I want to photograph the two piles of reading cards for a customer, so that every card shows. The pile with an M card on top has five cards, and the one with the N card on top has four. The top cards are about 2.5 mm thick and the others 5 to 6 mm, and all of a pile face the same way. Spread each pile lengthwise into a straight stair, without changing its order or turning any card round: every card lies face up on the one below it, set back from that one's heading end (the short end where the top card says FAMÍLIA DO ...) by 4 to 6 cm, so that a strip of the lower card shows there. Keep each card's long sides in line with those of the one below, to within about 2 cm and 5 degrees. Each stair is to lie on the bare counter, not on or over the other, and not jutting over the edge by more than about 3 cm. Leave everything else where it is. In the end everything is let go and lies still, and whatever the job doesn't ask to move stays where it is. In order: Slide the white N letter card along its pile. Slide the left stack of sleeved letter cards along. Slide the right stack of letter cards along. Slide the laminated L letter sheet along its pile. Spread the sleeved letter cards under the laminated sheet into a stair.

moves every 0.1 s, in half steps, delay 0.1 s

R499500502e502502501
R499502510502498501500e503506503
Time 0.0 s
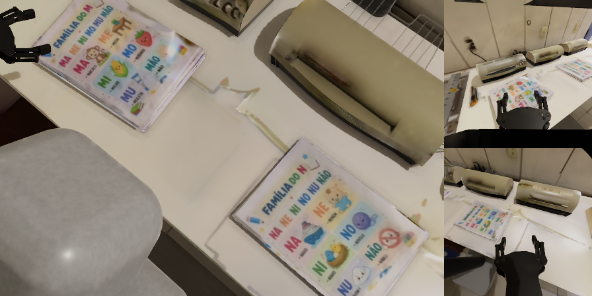C569 R585704246527559576595498468072e500697167 L422706386586527543544500410072e355693277

R496506522505496504500e509512507
R493508533509494505500e511518511
R492510543510494507500e517522515
R491510556512492508500e522528518
R486508567514488508500e527532524
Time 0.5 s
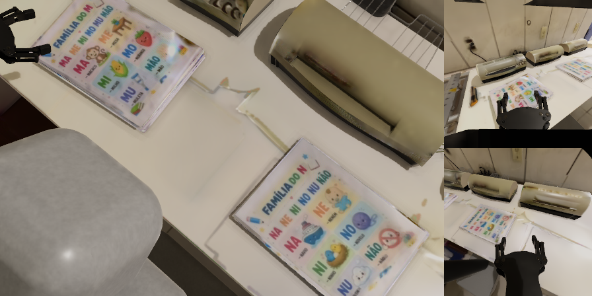C569 R584706253522555581596504472072e503700169 L422706386586527543544500410072e355693277

R481508578516484509500e531534529
R476506587518484509500e535536532
R471502596518482511500e539536538
R463498602518478511500e545536541
R458494609516476509500e549534547
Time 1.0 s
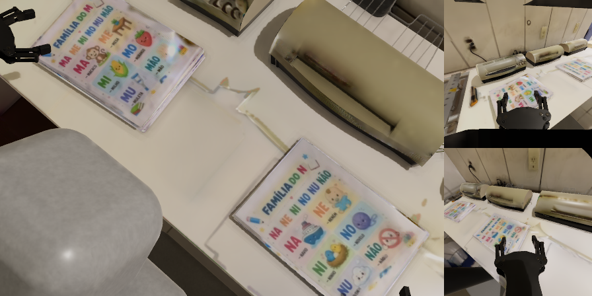C569 R578708274505544590598515487072e511709177 L422706386586527543544500410072e355693277

R448490612516474509500e552532552
R439484616514470508500e555528555
R431480616512468508500e560524560
R423478614511466505500e562520563
R416478608508466502500e561514565
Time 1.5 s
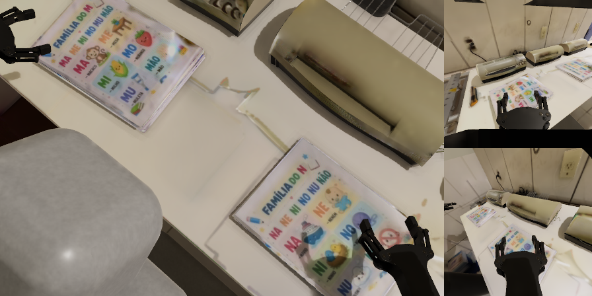C569 R561705304477532592596523516072e526716192 L422706386586527543544500410072e355693277

R409478604504466499500e563506565
R403478596503464497500e565498566
R398484584502464494500e564492568
R397490573496464491500e562486567
R398498563493464488500e562478567
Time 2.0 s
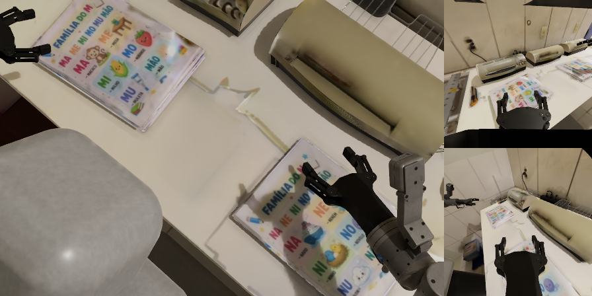C569 R539702325453531583588521542072e539716206 L422706386586527543544500410072e355693277

R405506552492468483500e561470565
R410516541490470483500e558464560
R415524530487470480500e557458557
R428534520486474477500e553452554
R442542513484476475500e549450549
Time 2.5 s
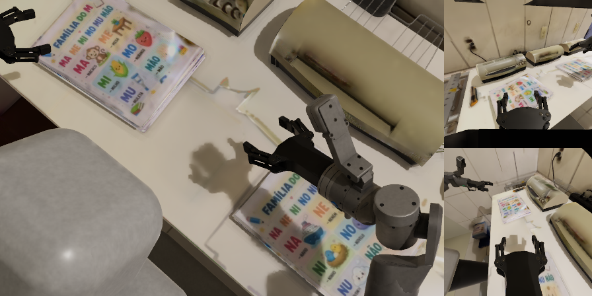C569 R515706336438546564576515563072e553708221 L422706386586527543544500410072e355693277

R455550504482478474500e545446546
R471554498483482472500e541442540
R487558494483486470500e537442533
R501560490483488470500e533440530
R512560487483490470500e530440527
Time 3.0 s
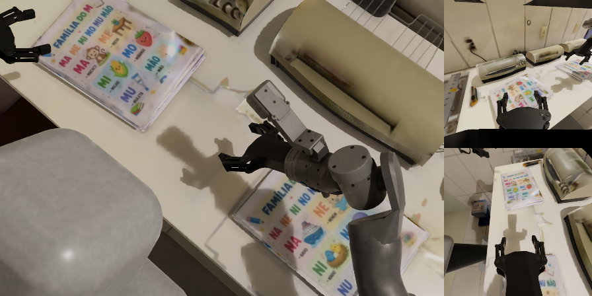C569 R506721336443570543567508574072e564693232 L422706386586527543544500410072e355693277

R523558484483494472500e525442521
R534552482485496473500e522444518
R543548481485496473500e519446514
R547544482486498475500e515450513
R547538482487500478500e512454508
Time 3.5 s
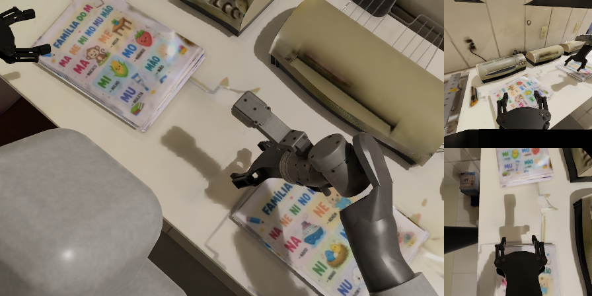C569 R513733331457585531565504576072e569682236 L422706386586527543544500410072e355693277

R547532482489502480500e511460505
R544526483491502481500e507464504
R541520486492502483500e506470502
R534514489495502488500e504476501
R527510493496502493500e504482499
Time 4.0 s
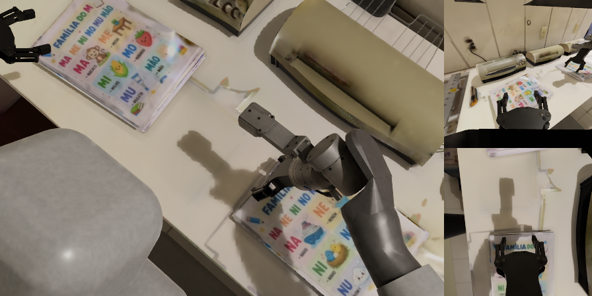C569 R523740327472593524565500576072e571673238 L422706386586527543544500410072e355693277

R516506494e502488501
R507502498e500494500
hold
hold
hold
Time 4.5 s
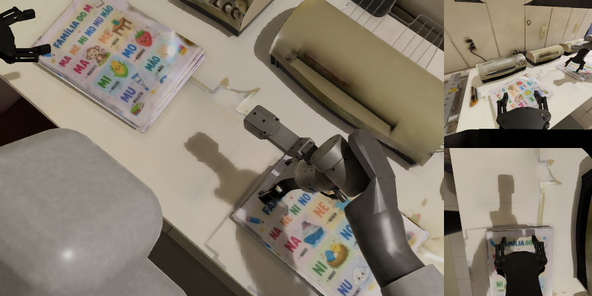C569 R525741326474594523566500575072e572671238 L422706386586527543544500410072e355693277

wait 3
R500502500501500498460
R500506500501500498460
R498508499500500500460
R498508499500500500460
R500508500500498500470
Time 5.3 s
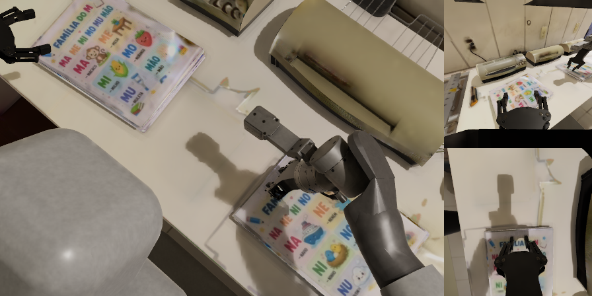C569 R526742326474594523566499575022e572671238 L422706386586527543544500410072e355693277

R500508500500498500486e501490504
R498508499e501490504
R502506501
R499506502
R498506501
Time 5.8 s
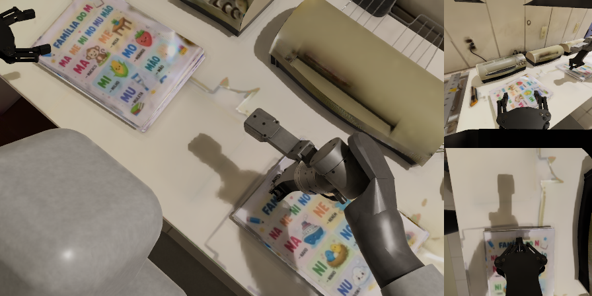C569 R526744326474594523566499575000e572670238 L422706386586527543544500410072e355693277

R498508501
R496508499
R498508499
R498508501e500490506
R498510501e500490506
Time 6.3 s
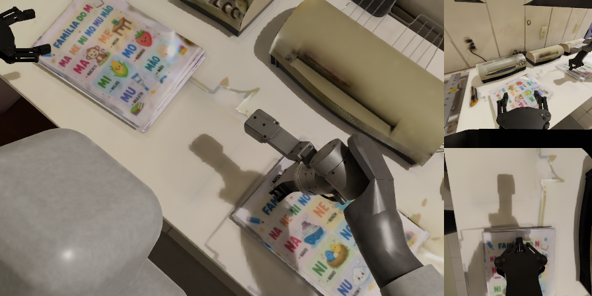C569 R526745326474594523566500575000e572670238 L422706386586527543544500410072e355693277

R499506502
R498506499
R498508499
R498510499
R500500500
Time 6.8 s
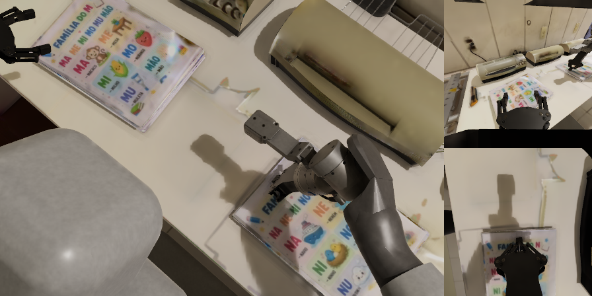C569 R526746327474594524566499575000e572669238 L422706386586527543544500410072e355693277

hold
hold
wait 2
R498498501
R495492503
R489492511
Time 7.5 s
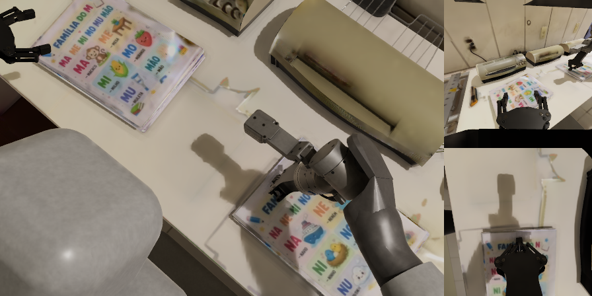C569 R526746327474594523566499575000e572669239 L422706386586527543544500410072e355693277

R482496520
R479498525
R479500525
R484500519
R486502515e497490520
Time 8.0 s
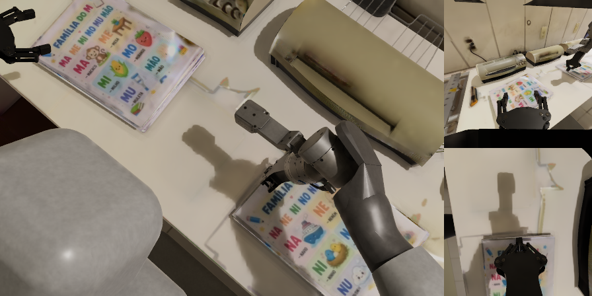C569 R522745331475594523565499576000e571670244 L422706386586527543544500410072e355693277

R484504514e496488522
R491504510
R497504503
R508502494
R516500486
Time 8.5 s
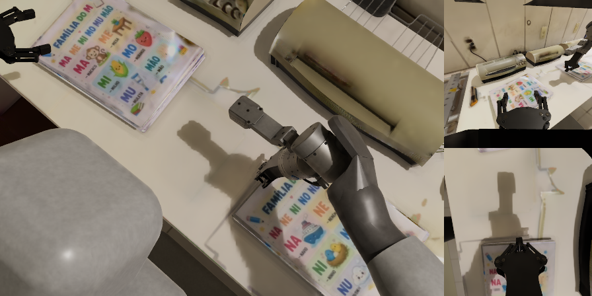C569 R520746333474594523566499576000e570668247 L422706386586527543544500410072e355693277

R519500484
R519498484
R520498481e506478479
R521498483e505478481
R523498486
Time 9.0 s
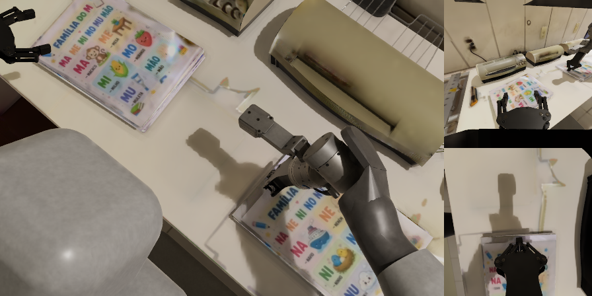C569 R524746329474594523566500576000e572666242 L422706386586527543544500410072e355693277

R521498485
R519500484
R517500484
R514498485
R514498487
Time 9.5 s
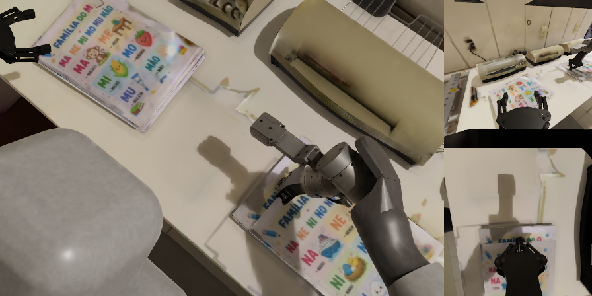C569 R529746325474594523566499576000e573664238 L422706386586527543544500410072e355693277

R513498489
R508498492
R503492497
R500484500
R510472494
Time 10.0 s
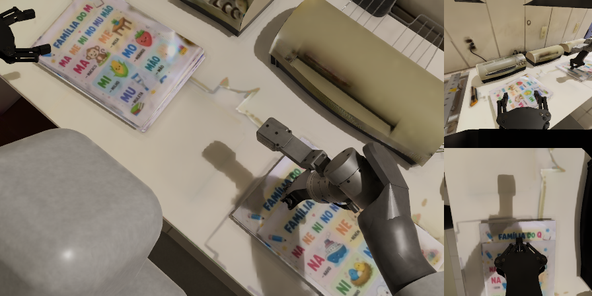C569 R531746323474594523565500576000e573663235 L422706386586527543544500410072e355693277

R519462484
R515474490
R506490500
hold
hold
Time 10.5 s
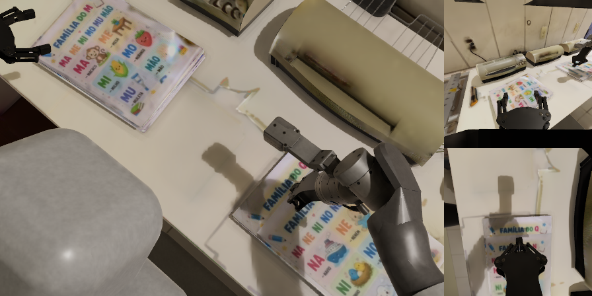C569 R533741321474594523566500575000e573660233 L422706386586527543544500410072e355693277

R490500508
R481504516
R474506518
R474506518
R474506518
R476508520
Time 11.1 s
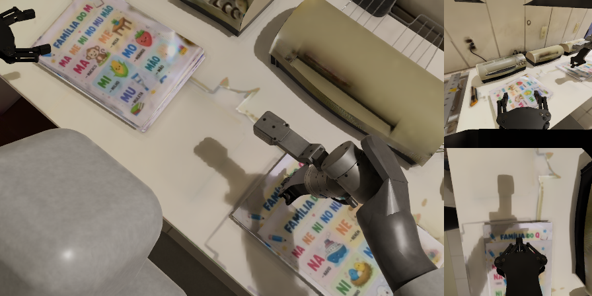C569 R529742325475594523566499576000e573662236 L422706386586527543544500410072e355693277

R484504512
R484504512
R481506517
R474508520
R476508518e494496529
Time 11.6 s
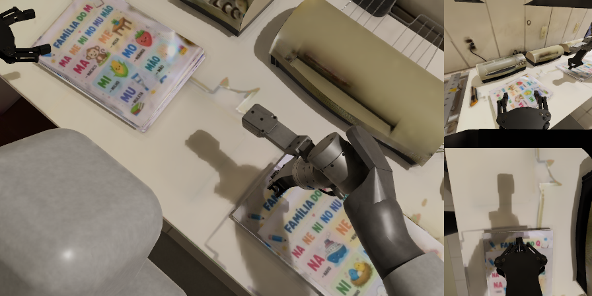C569 R525743329475594523566499576000e572664242 L422706386586527543544500410072e355693277

R476508518e494494529
R483506518
R483512516
R484520514
R485520510
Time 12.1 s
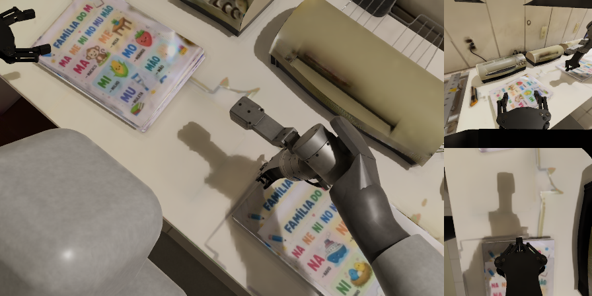C569 R520746333475594523565499576000e571664247 L422706386586527543544500410072e355693277

R491514504
R498512499
R508508492e504486495
R517504484e506480485
R526498480
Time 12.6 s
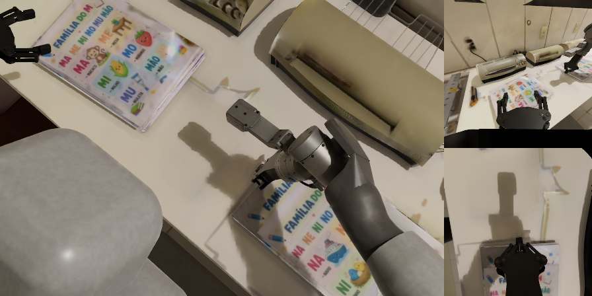C569 R520749332474594523565500576000e570665248 L422706386586527543544500410072e355693277

R518498486
R518500486
R519500483
R525500478
R517500484
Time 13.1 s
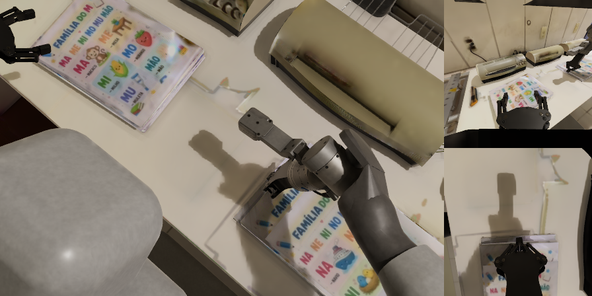C569 R524749328474594523565499576000e572662244 L422706386586527543544500410072e355693277

R518500486
R519498483
R524498480
R517500484
R513494489
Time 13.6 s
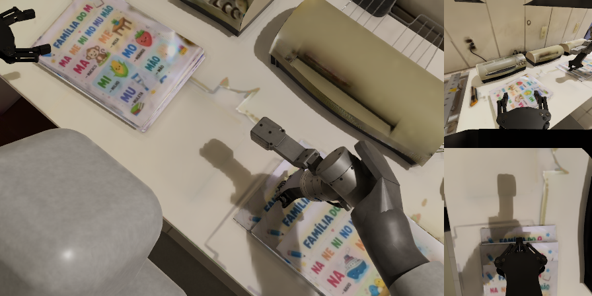C569 R529749324474594523565499576000e573661238 L422706386586527543544500410072e355693277

R511488491
R518490488
R521496483
R519500483
R519500483
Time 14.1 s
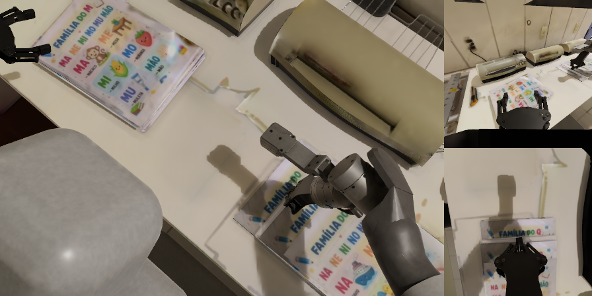C569 R533747321474594523566499576000e573659234 L422706386586527543544500410072e355693277

R520500481
R519500483
R519498483
R522498481
R519500483
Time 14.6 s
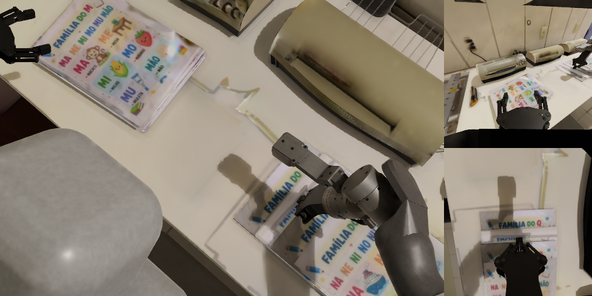C569 R538747317474594523565499576000e573658229 L422706386586527543544500410072e355693277

R508488492
R501476498
R516446488500500500540
R534420474500502500540
R551408466502502499540
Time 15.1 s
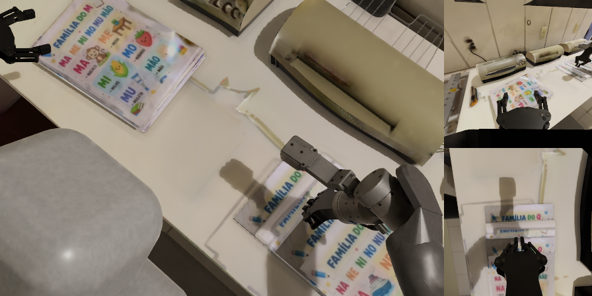C569 R541741313473594522565501576017e573655223 L422706386586527543544500410072e355693277

R554410461502502499540
R551422464502502499532
R546432469502500499519
R526462482502500499506
R511486497
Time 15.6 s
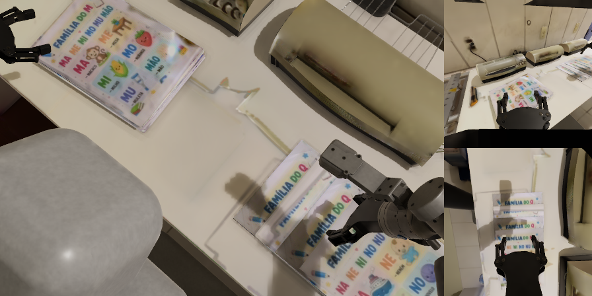C569 R552722304474594522565500576071e570649211 L422706386586527543544500410072e355693277

hold
hold
hold
L500506508501506513460
L500514516503512528460
L499516518504516532460
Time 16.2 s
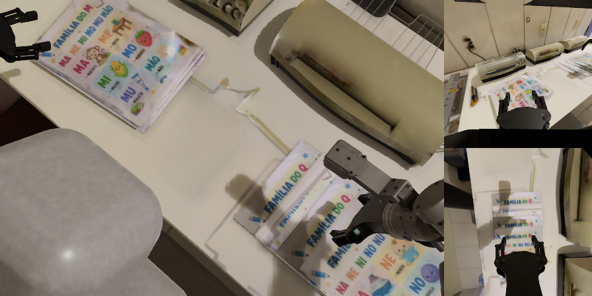C569 R553721303474594523566500575071e570649209 L422707387586532541542503409052e354692280

L499518518504516532460
L499520520504516532469
L500520521504516530485
L499520520504516530500
L499520518504516532500e484460558
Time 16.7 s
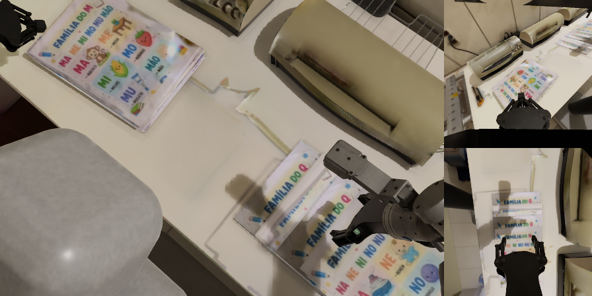C569 R553721303474594523566500575071e570649209 L422712391579554531526516405000e347683294

L499520518505516533500
L499522518506518531500
L499522520506516531500
L500522521506516531500
L501522519506516531500
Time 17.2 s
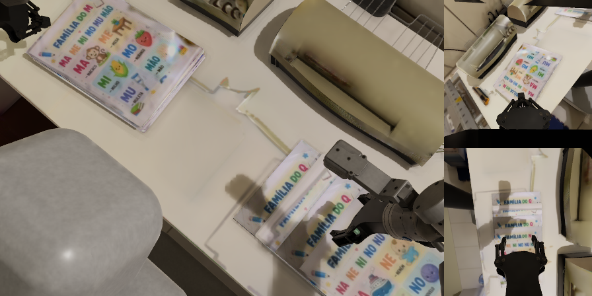C569 R553721303474594523566500575071e570649209 L421717397565573524506526404000e345675308

L499522518506516531500e506490552
L499512510503510518500e506504531
L505510512504510516500
L499520518508512525500
L501514511505508518500
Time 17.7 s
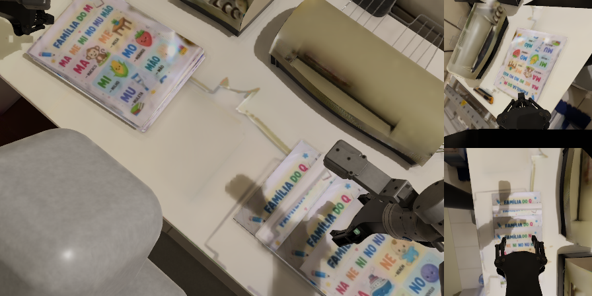C569 R553721303474594523566500575071e570649209 L421722401550584522489531405000e346672318

L501514511503508518500
L498520516503510526500
L501514511503508519500e511500534
L501514511503508519500e512502532
L502518515503510526500
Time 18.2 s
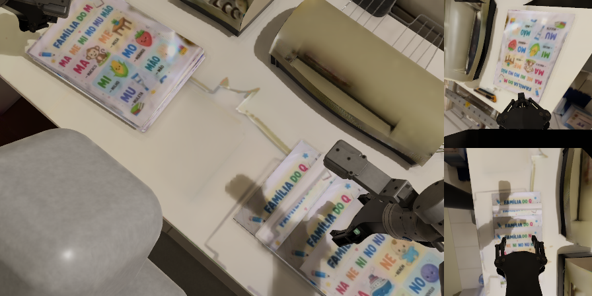C569 R553721303474594523566500575071e570649209 L420726404535591522477531408000e348669327

L506512510501510519500
L501516511501508519500
L495520517503508528500
L502516509500508521500
L502516509499508518500
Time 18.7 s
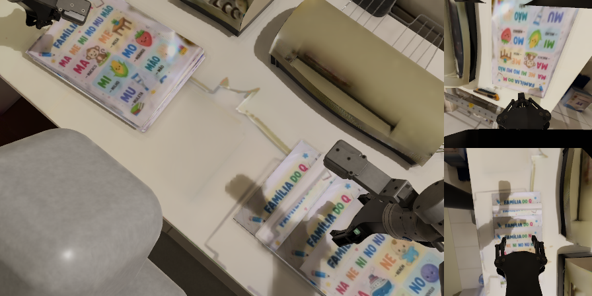C569 R553721303474594523566500575071e570649209 L420730408517596522464527411000e352666337

L496518513500506523500
L501516511499506520500
L500516508497506518500
L497516510499506520500
L499516510499506520500
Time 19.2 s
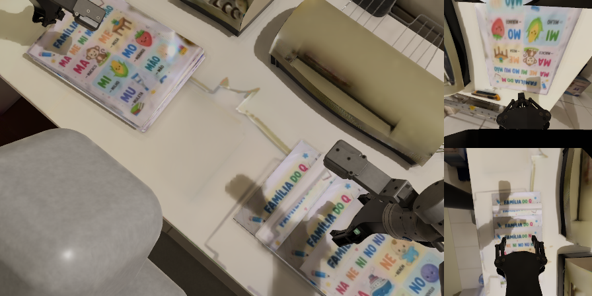C569 R553721303474594523566500575071e570649209 L420734411500598521454519413000e358663346

L500514506498504516500
L498510508498504514500
L498514508502504509500
L499508504
L500504500
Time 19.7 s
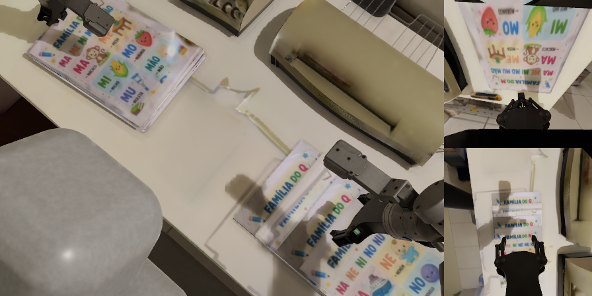C569 R553721303474594523566500575071e570649209 L420736413492597522450515415000e362662350

hold
hold
L499506502499500504500
L498510506
L498510506498502506500
L496508507498502506500
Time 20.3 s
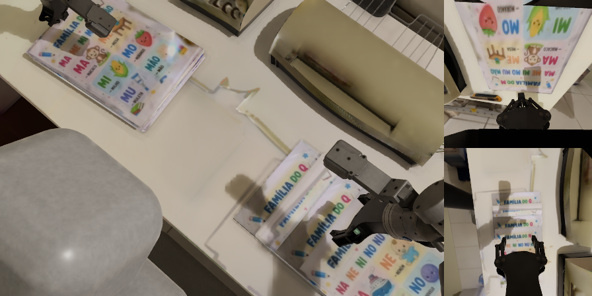C569 R553721303474594523566500575071e570649209 L420738413490597522449514415000e363662352

L498506506498502506500
L498506506
L501504504499500504500
L500504506498502508500
L500504506497502510500
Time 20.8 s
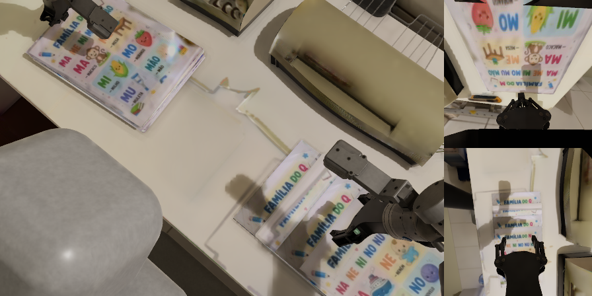C569 R553721303474594523566500575071e570649209 L419740414487597521447511416000e365661354

L500500508500502508500
L500502508500502508500
L498506506499502510500
L499502504498502506500
L499504504497502510500
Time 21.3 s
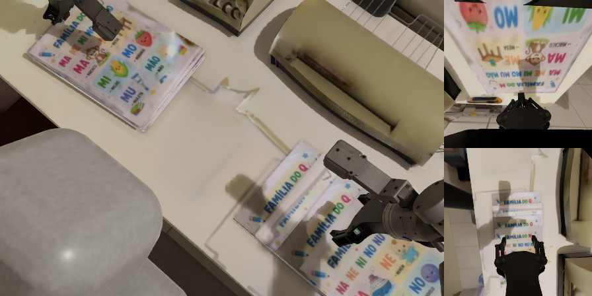C569 R553721303474594523566500575071e570649209 L419741416479596520445506417000e370657358

L498506506498504516500
L500502506498504514500
L499500504498502506500
hold
hold
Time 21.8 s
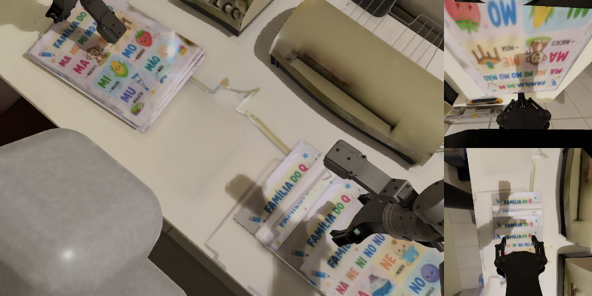C569 R553721303474594523566500575071e570649209 L419742417472594519443500418000e375653362

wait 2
Le512472503
Le524444504
L496494505e532432505
L495494503e527448501
L498492506
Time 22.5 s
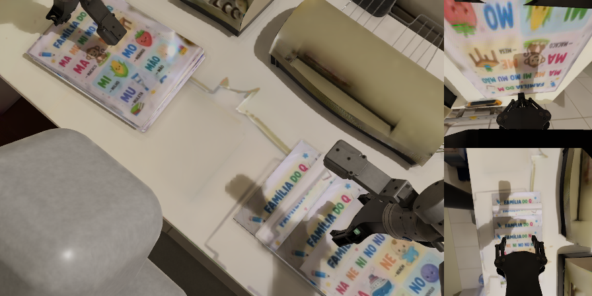C569 R553721303474594523566500575071e570649209 L418743416471594518443498418000e379646362

L508490508
L506492508
L501494504
L499496504
L499498502
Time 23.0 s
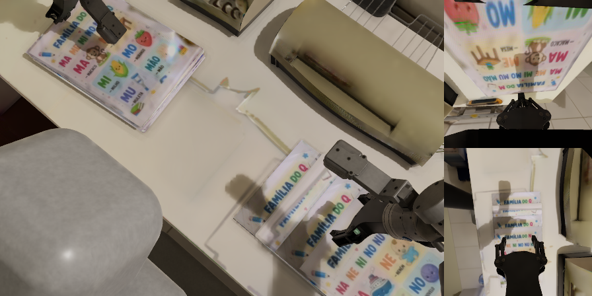C569 R553721303474594523566500575071e570649209 L419742417472594519443499418000e380643362

hold
hold
hold
L500504500
L500508500
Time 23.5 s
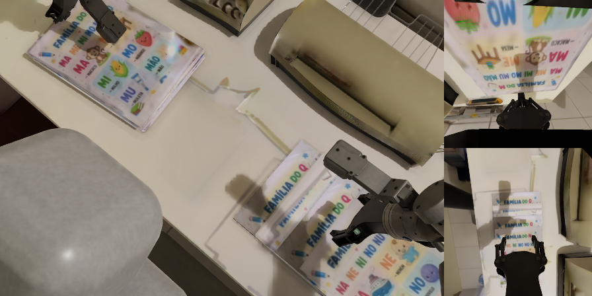C569 R553721303474594523566500575071e570649209 L419742417472594519443500418000e380642362

L499510498
L501510498
L501510498
L500508500
L500508500
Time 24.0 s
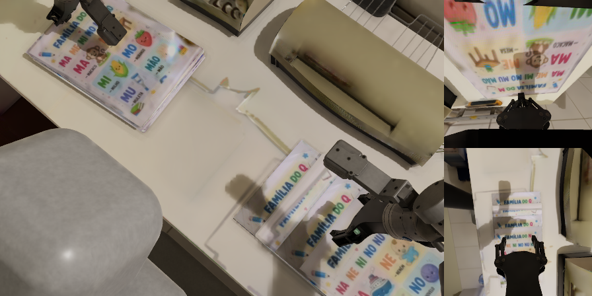C569 R553721303474594523566500575071e570649209 L419744417472594519443499418000e381643363

L500508500
L500510500
L500500500
L500500500
hold
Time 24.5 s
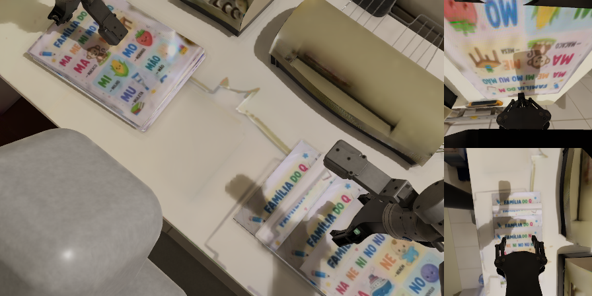C569 R553721303474594523566500575071e570649209 L419745417472594519443500418000e382643363

hold
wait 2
L498496499
L496492501
L487494509
L478498513
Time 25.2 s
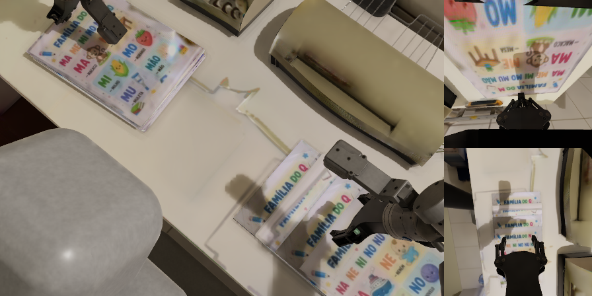C569 R553721303474594523566500575071e570649209 L418744418472594519443499418000e381643363

L473498515
L480498511
L484500512
L482504512
L487506509
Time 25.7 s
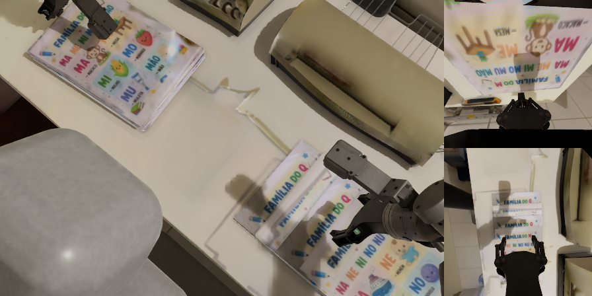C569 R553721303474594523566500575071e570649209 L413744420472594519443499418000e379644362

L495506505
L510502494
L520500487
L527498485
L525500484
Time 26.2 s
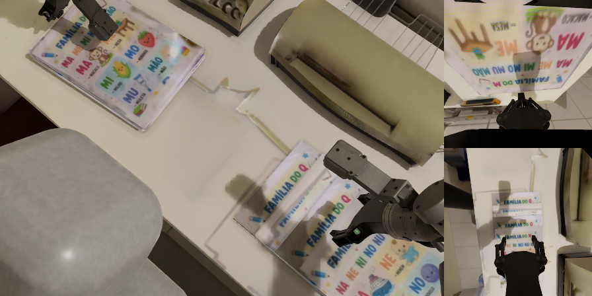C569 R553721303474594523566500575071e570649209 L414745419472594518443499418000e379644362

L525500484
L525500484
L527498485
L527498485
L527500485
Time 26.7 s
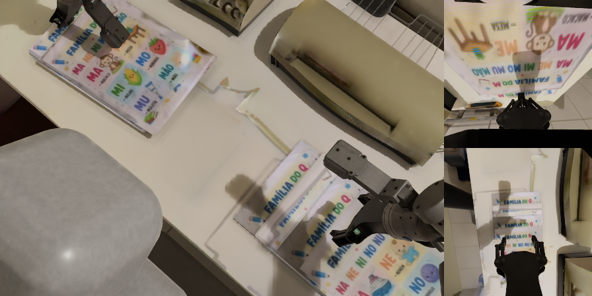C569 R553721303474594523566500575071e570649209 L420745415472594518443499418000e382643363

L525500484
L525500484
L523498486
L517498490
L507492496
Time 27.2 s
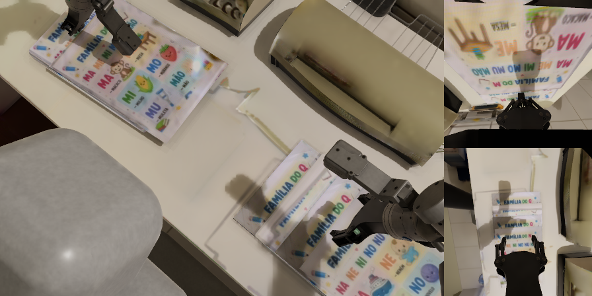C569 R553721303474594523566500575071e570649209 L426745411472594519443499418000e385642365

L502484501
L496484505
L492488508
L489492509
L489492509
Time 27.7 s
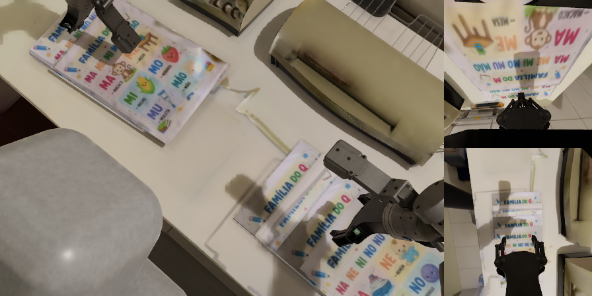C569 R553721303474594523566500575071e570649209 L426743412472594519443499418000e385641364

L490494508
L492494506
L492494506
L492494508
L492494506
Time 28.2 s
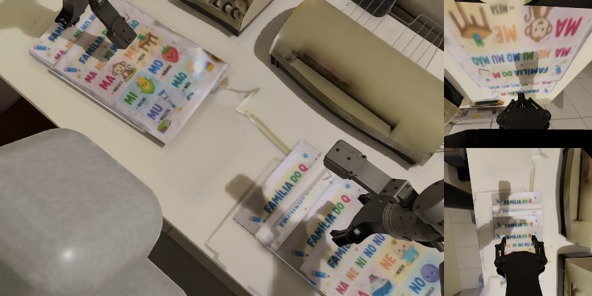C569 R553721303474594523566500575071e570649209 L424741413472594519443499418000e383641363

L492494506
L492494506
L492494506
L492494506
L492494506
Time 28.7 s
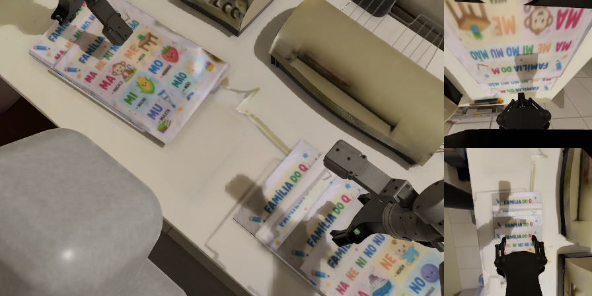C569 R553721303474594523566500575071e570649209 L422740414472594519443499418000e382641363

L492494506
L494496507
L496498505
hold
hold
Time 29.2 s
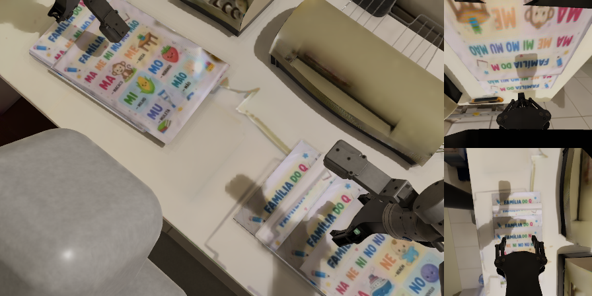C569 R553721303474594523566500575071e570649209 L421739415472594519443499418000e381641362

hold
L492504508
L484508514
L478512519
L486508513
L485508510
L482510514
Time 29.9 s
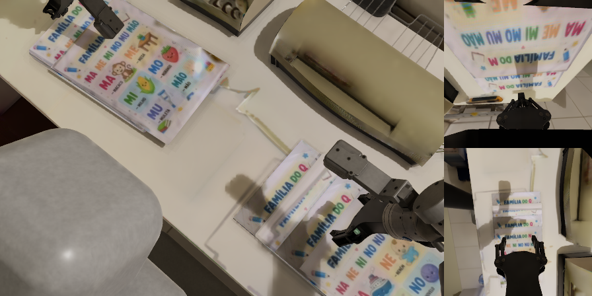C569 R553721303474594523566500575071e570649209 L417741419472594519443500418000e380642362

L475514514
L483510510
L488516507
L489522509
L487528509
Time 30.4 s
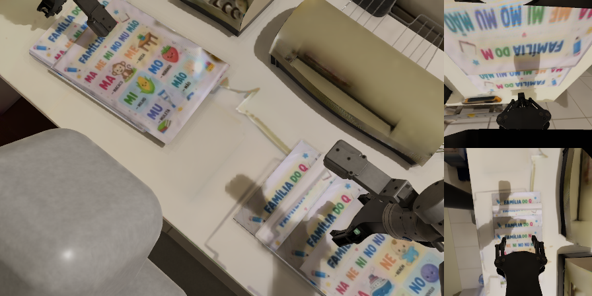C569 R553721303474594523566500575071e570649209 L413744421472594519443500418000e379644362

L490520506
L496518501
L502520499
L513514491
L522504487
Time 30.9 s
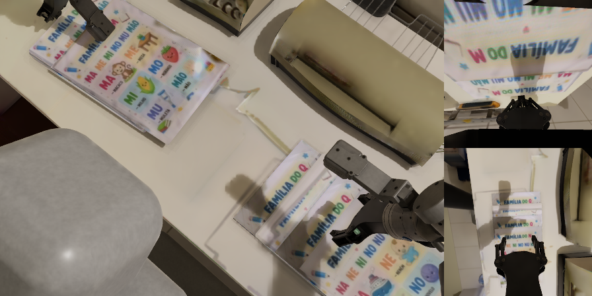C569 R553721303474594523566500575071e570649209 L412749422472594519443499418000e380645363

L528500483
L523500486
L525500486
L527500485
L528500481
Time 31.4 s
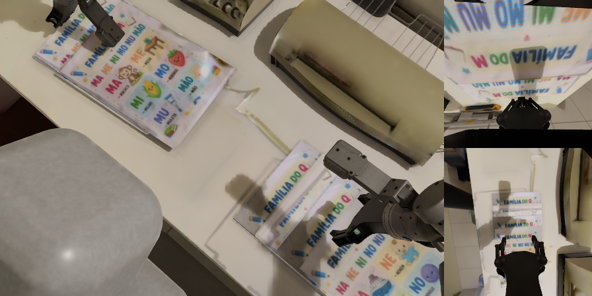C569 R553721303474594523566500575071e570649209 L417749419472594519443499418000e383644364

L523500484
L525500486
L527500485
L528500483e507508506
L523500484e503512505
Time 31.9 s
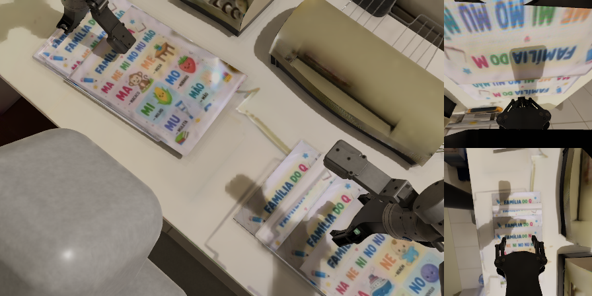C569 R553721303474594523566500575071e570649209 L423749415472594519443500418000e385644365

L518496486
L515490490
L520490487
L527494485
L530498483
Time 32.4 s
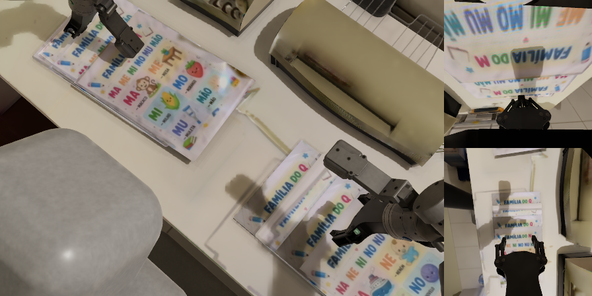C569 R553721303474594523566500575071e570649209 L427748412472594519443500418000e387644366

L525500484
L525500484
L526502482
L528502481
L523500484
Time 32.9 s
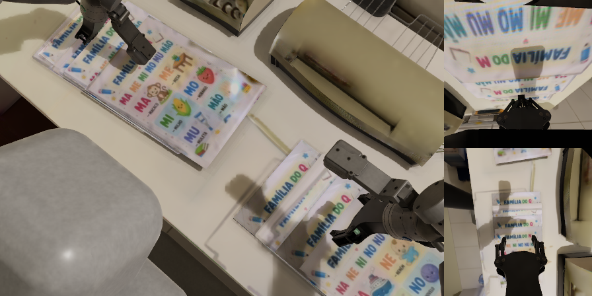C569 R553721303474594523566500575071e570649209 L433748408472594519443499418000e390643367

L520494489e503508503
L515488490e499506502
L521492485
L526496482
L525500484
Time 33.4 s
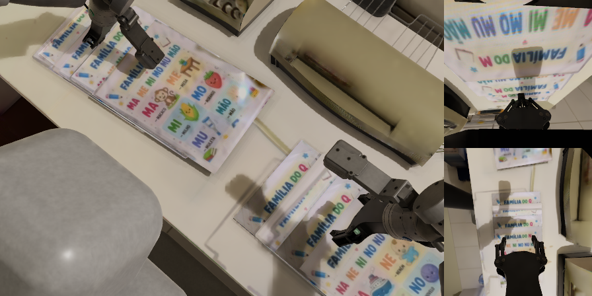C569 R553721303474594523566500575071e570649209 L437746405472594519443500418000e392644368

L523502484
L525500484
L525500484
L523500484
L524502482
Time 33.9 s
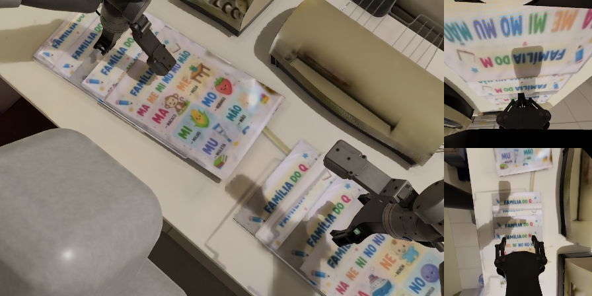C569 R553721303474594523566500575071e570649209 L443746401472594519443499418000e396643369

L523500486
L513490491
L503478497
L496446505499500489540
L493420509498500479540
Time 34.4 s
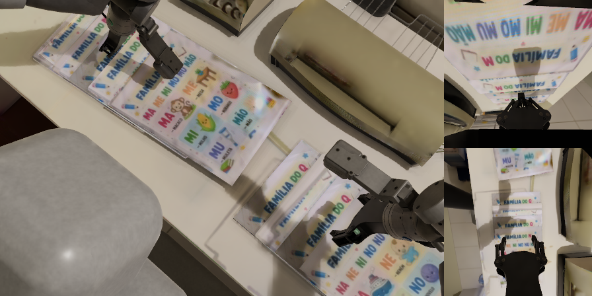C569 R553721303474594523566500575071e570649209 L445743399473595518443499418003e395644369

L492410512495500472540
L490412512494500469540
L490424512495500474532
L491432510494500478519e450488463
L496460507497500487506
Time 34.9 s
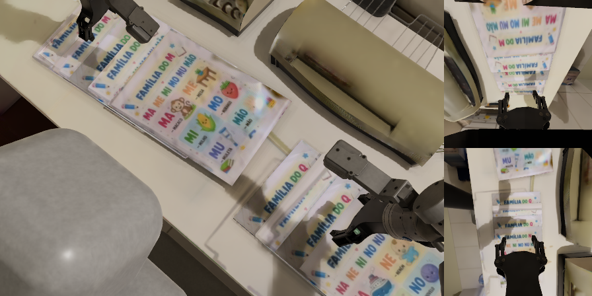C569 R553721303474594523566500575071e570649209 L443724401494599512443507418068e376644360

L497482510
hold
hold
hold
hold
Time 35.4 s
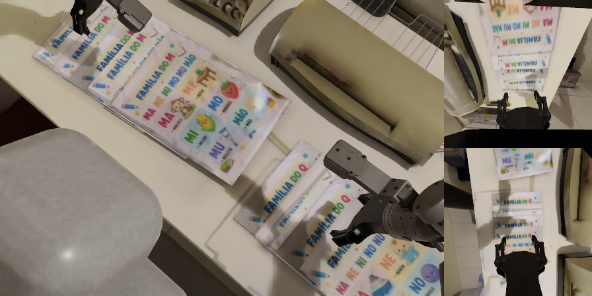C569 R553721303474594523566500575071e570649209 L442720402498599512443509418071e374642358

hold
hold
hold
hold
hold
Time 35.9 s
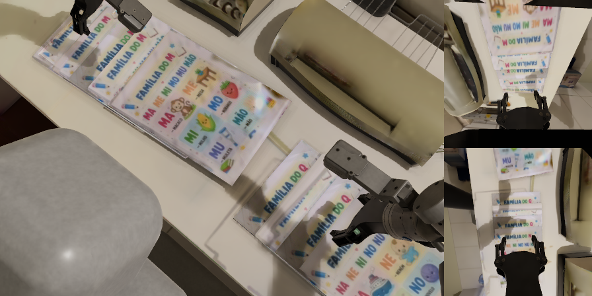C569 R553721303474594523566499575071e570649209 L442720401498599512443509418071e374642358

hold
hold
hold
hold
hold
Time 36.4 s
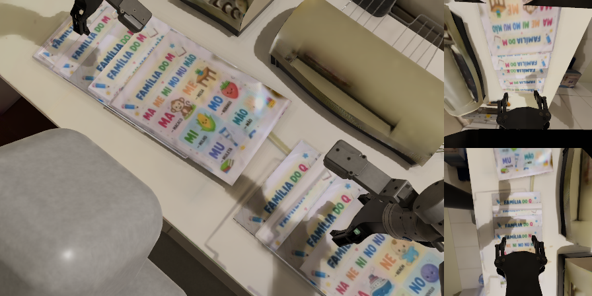C569 R553721303474594523566499575071e570649209 L442720401498599512443509418071e374642358

done
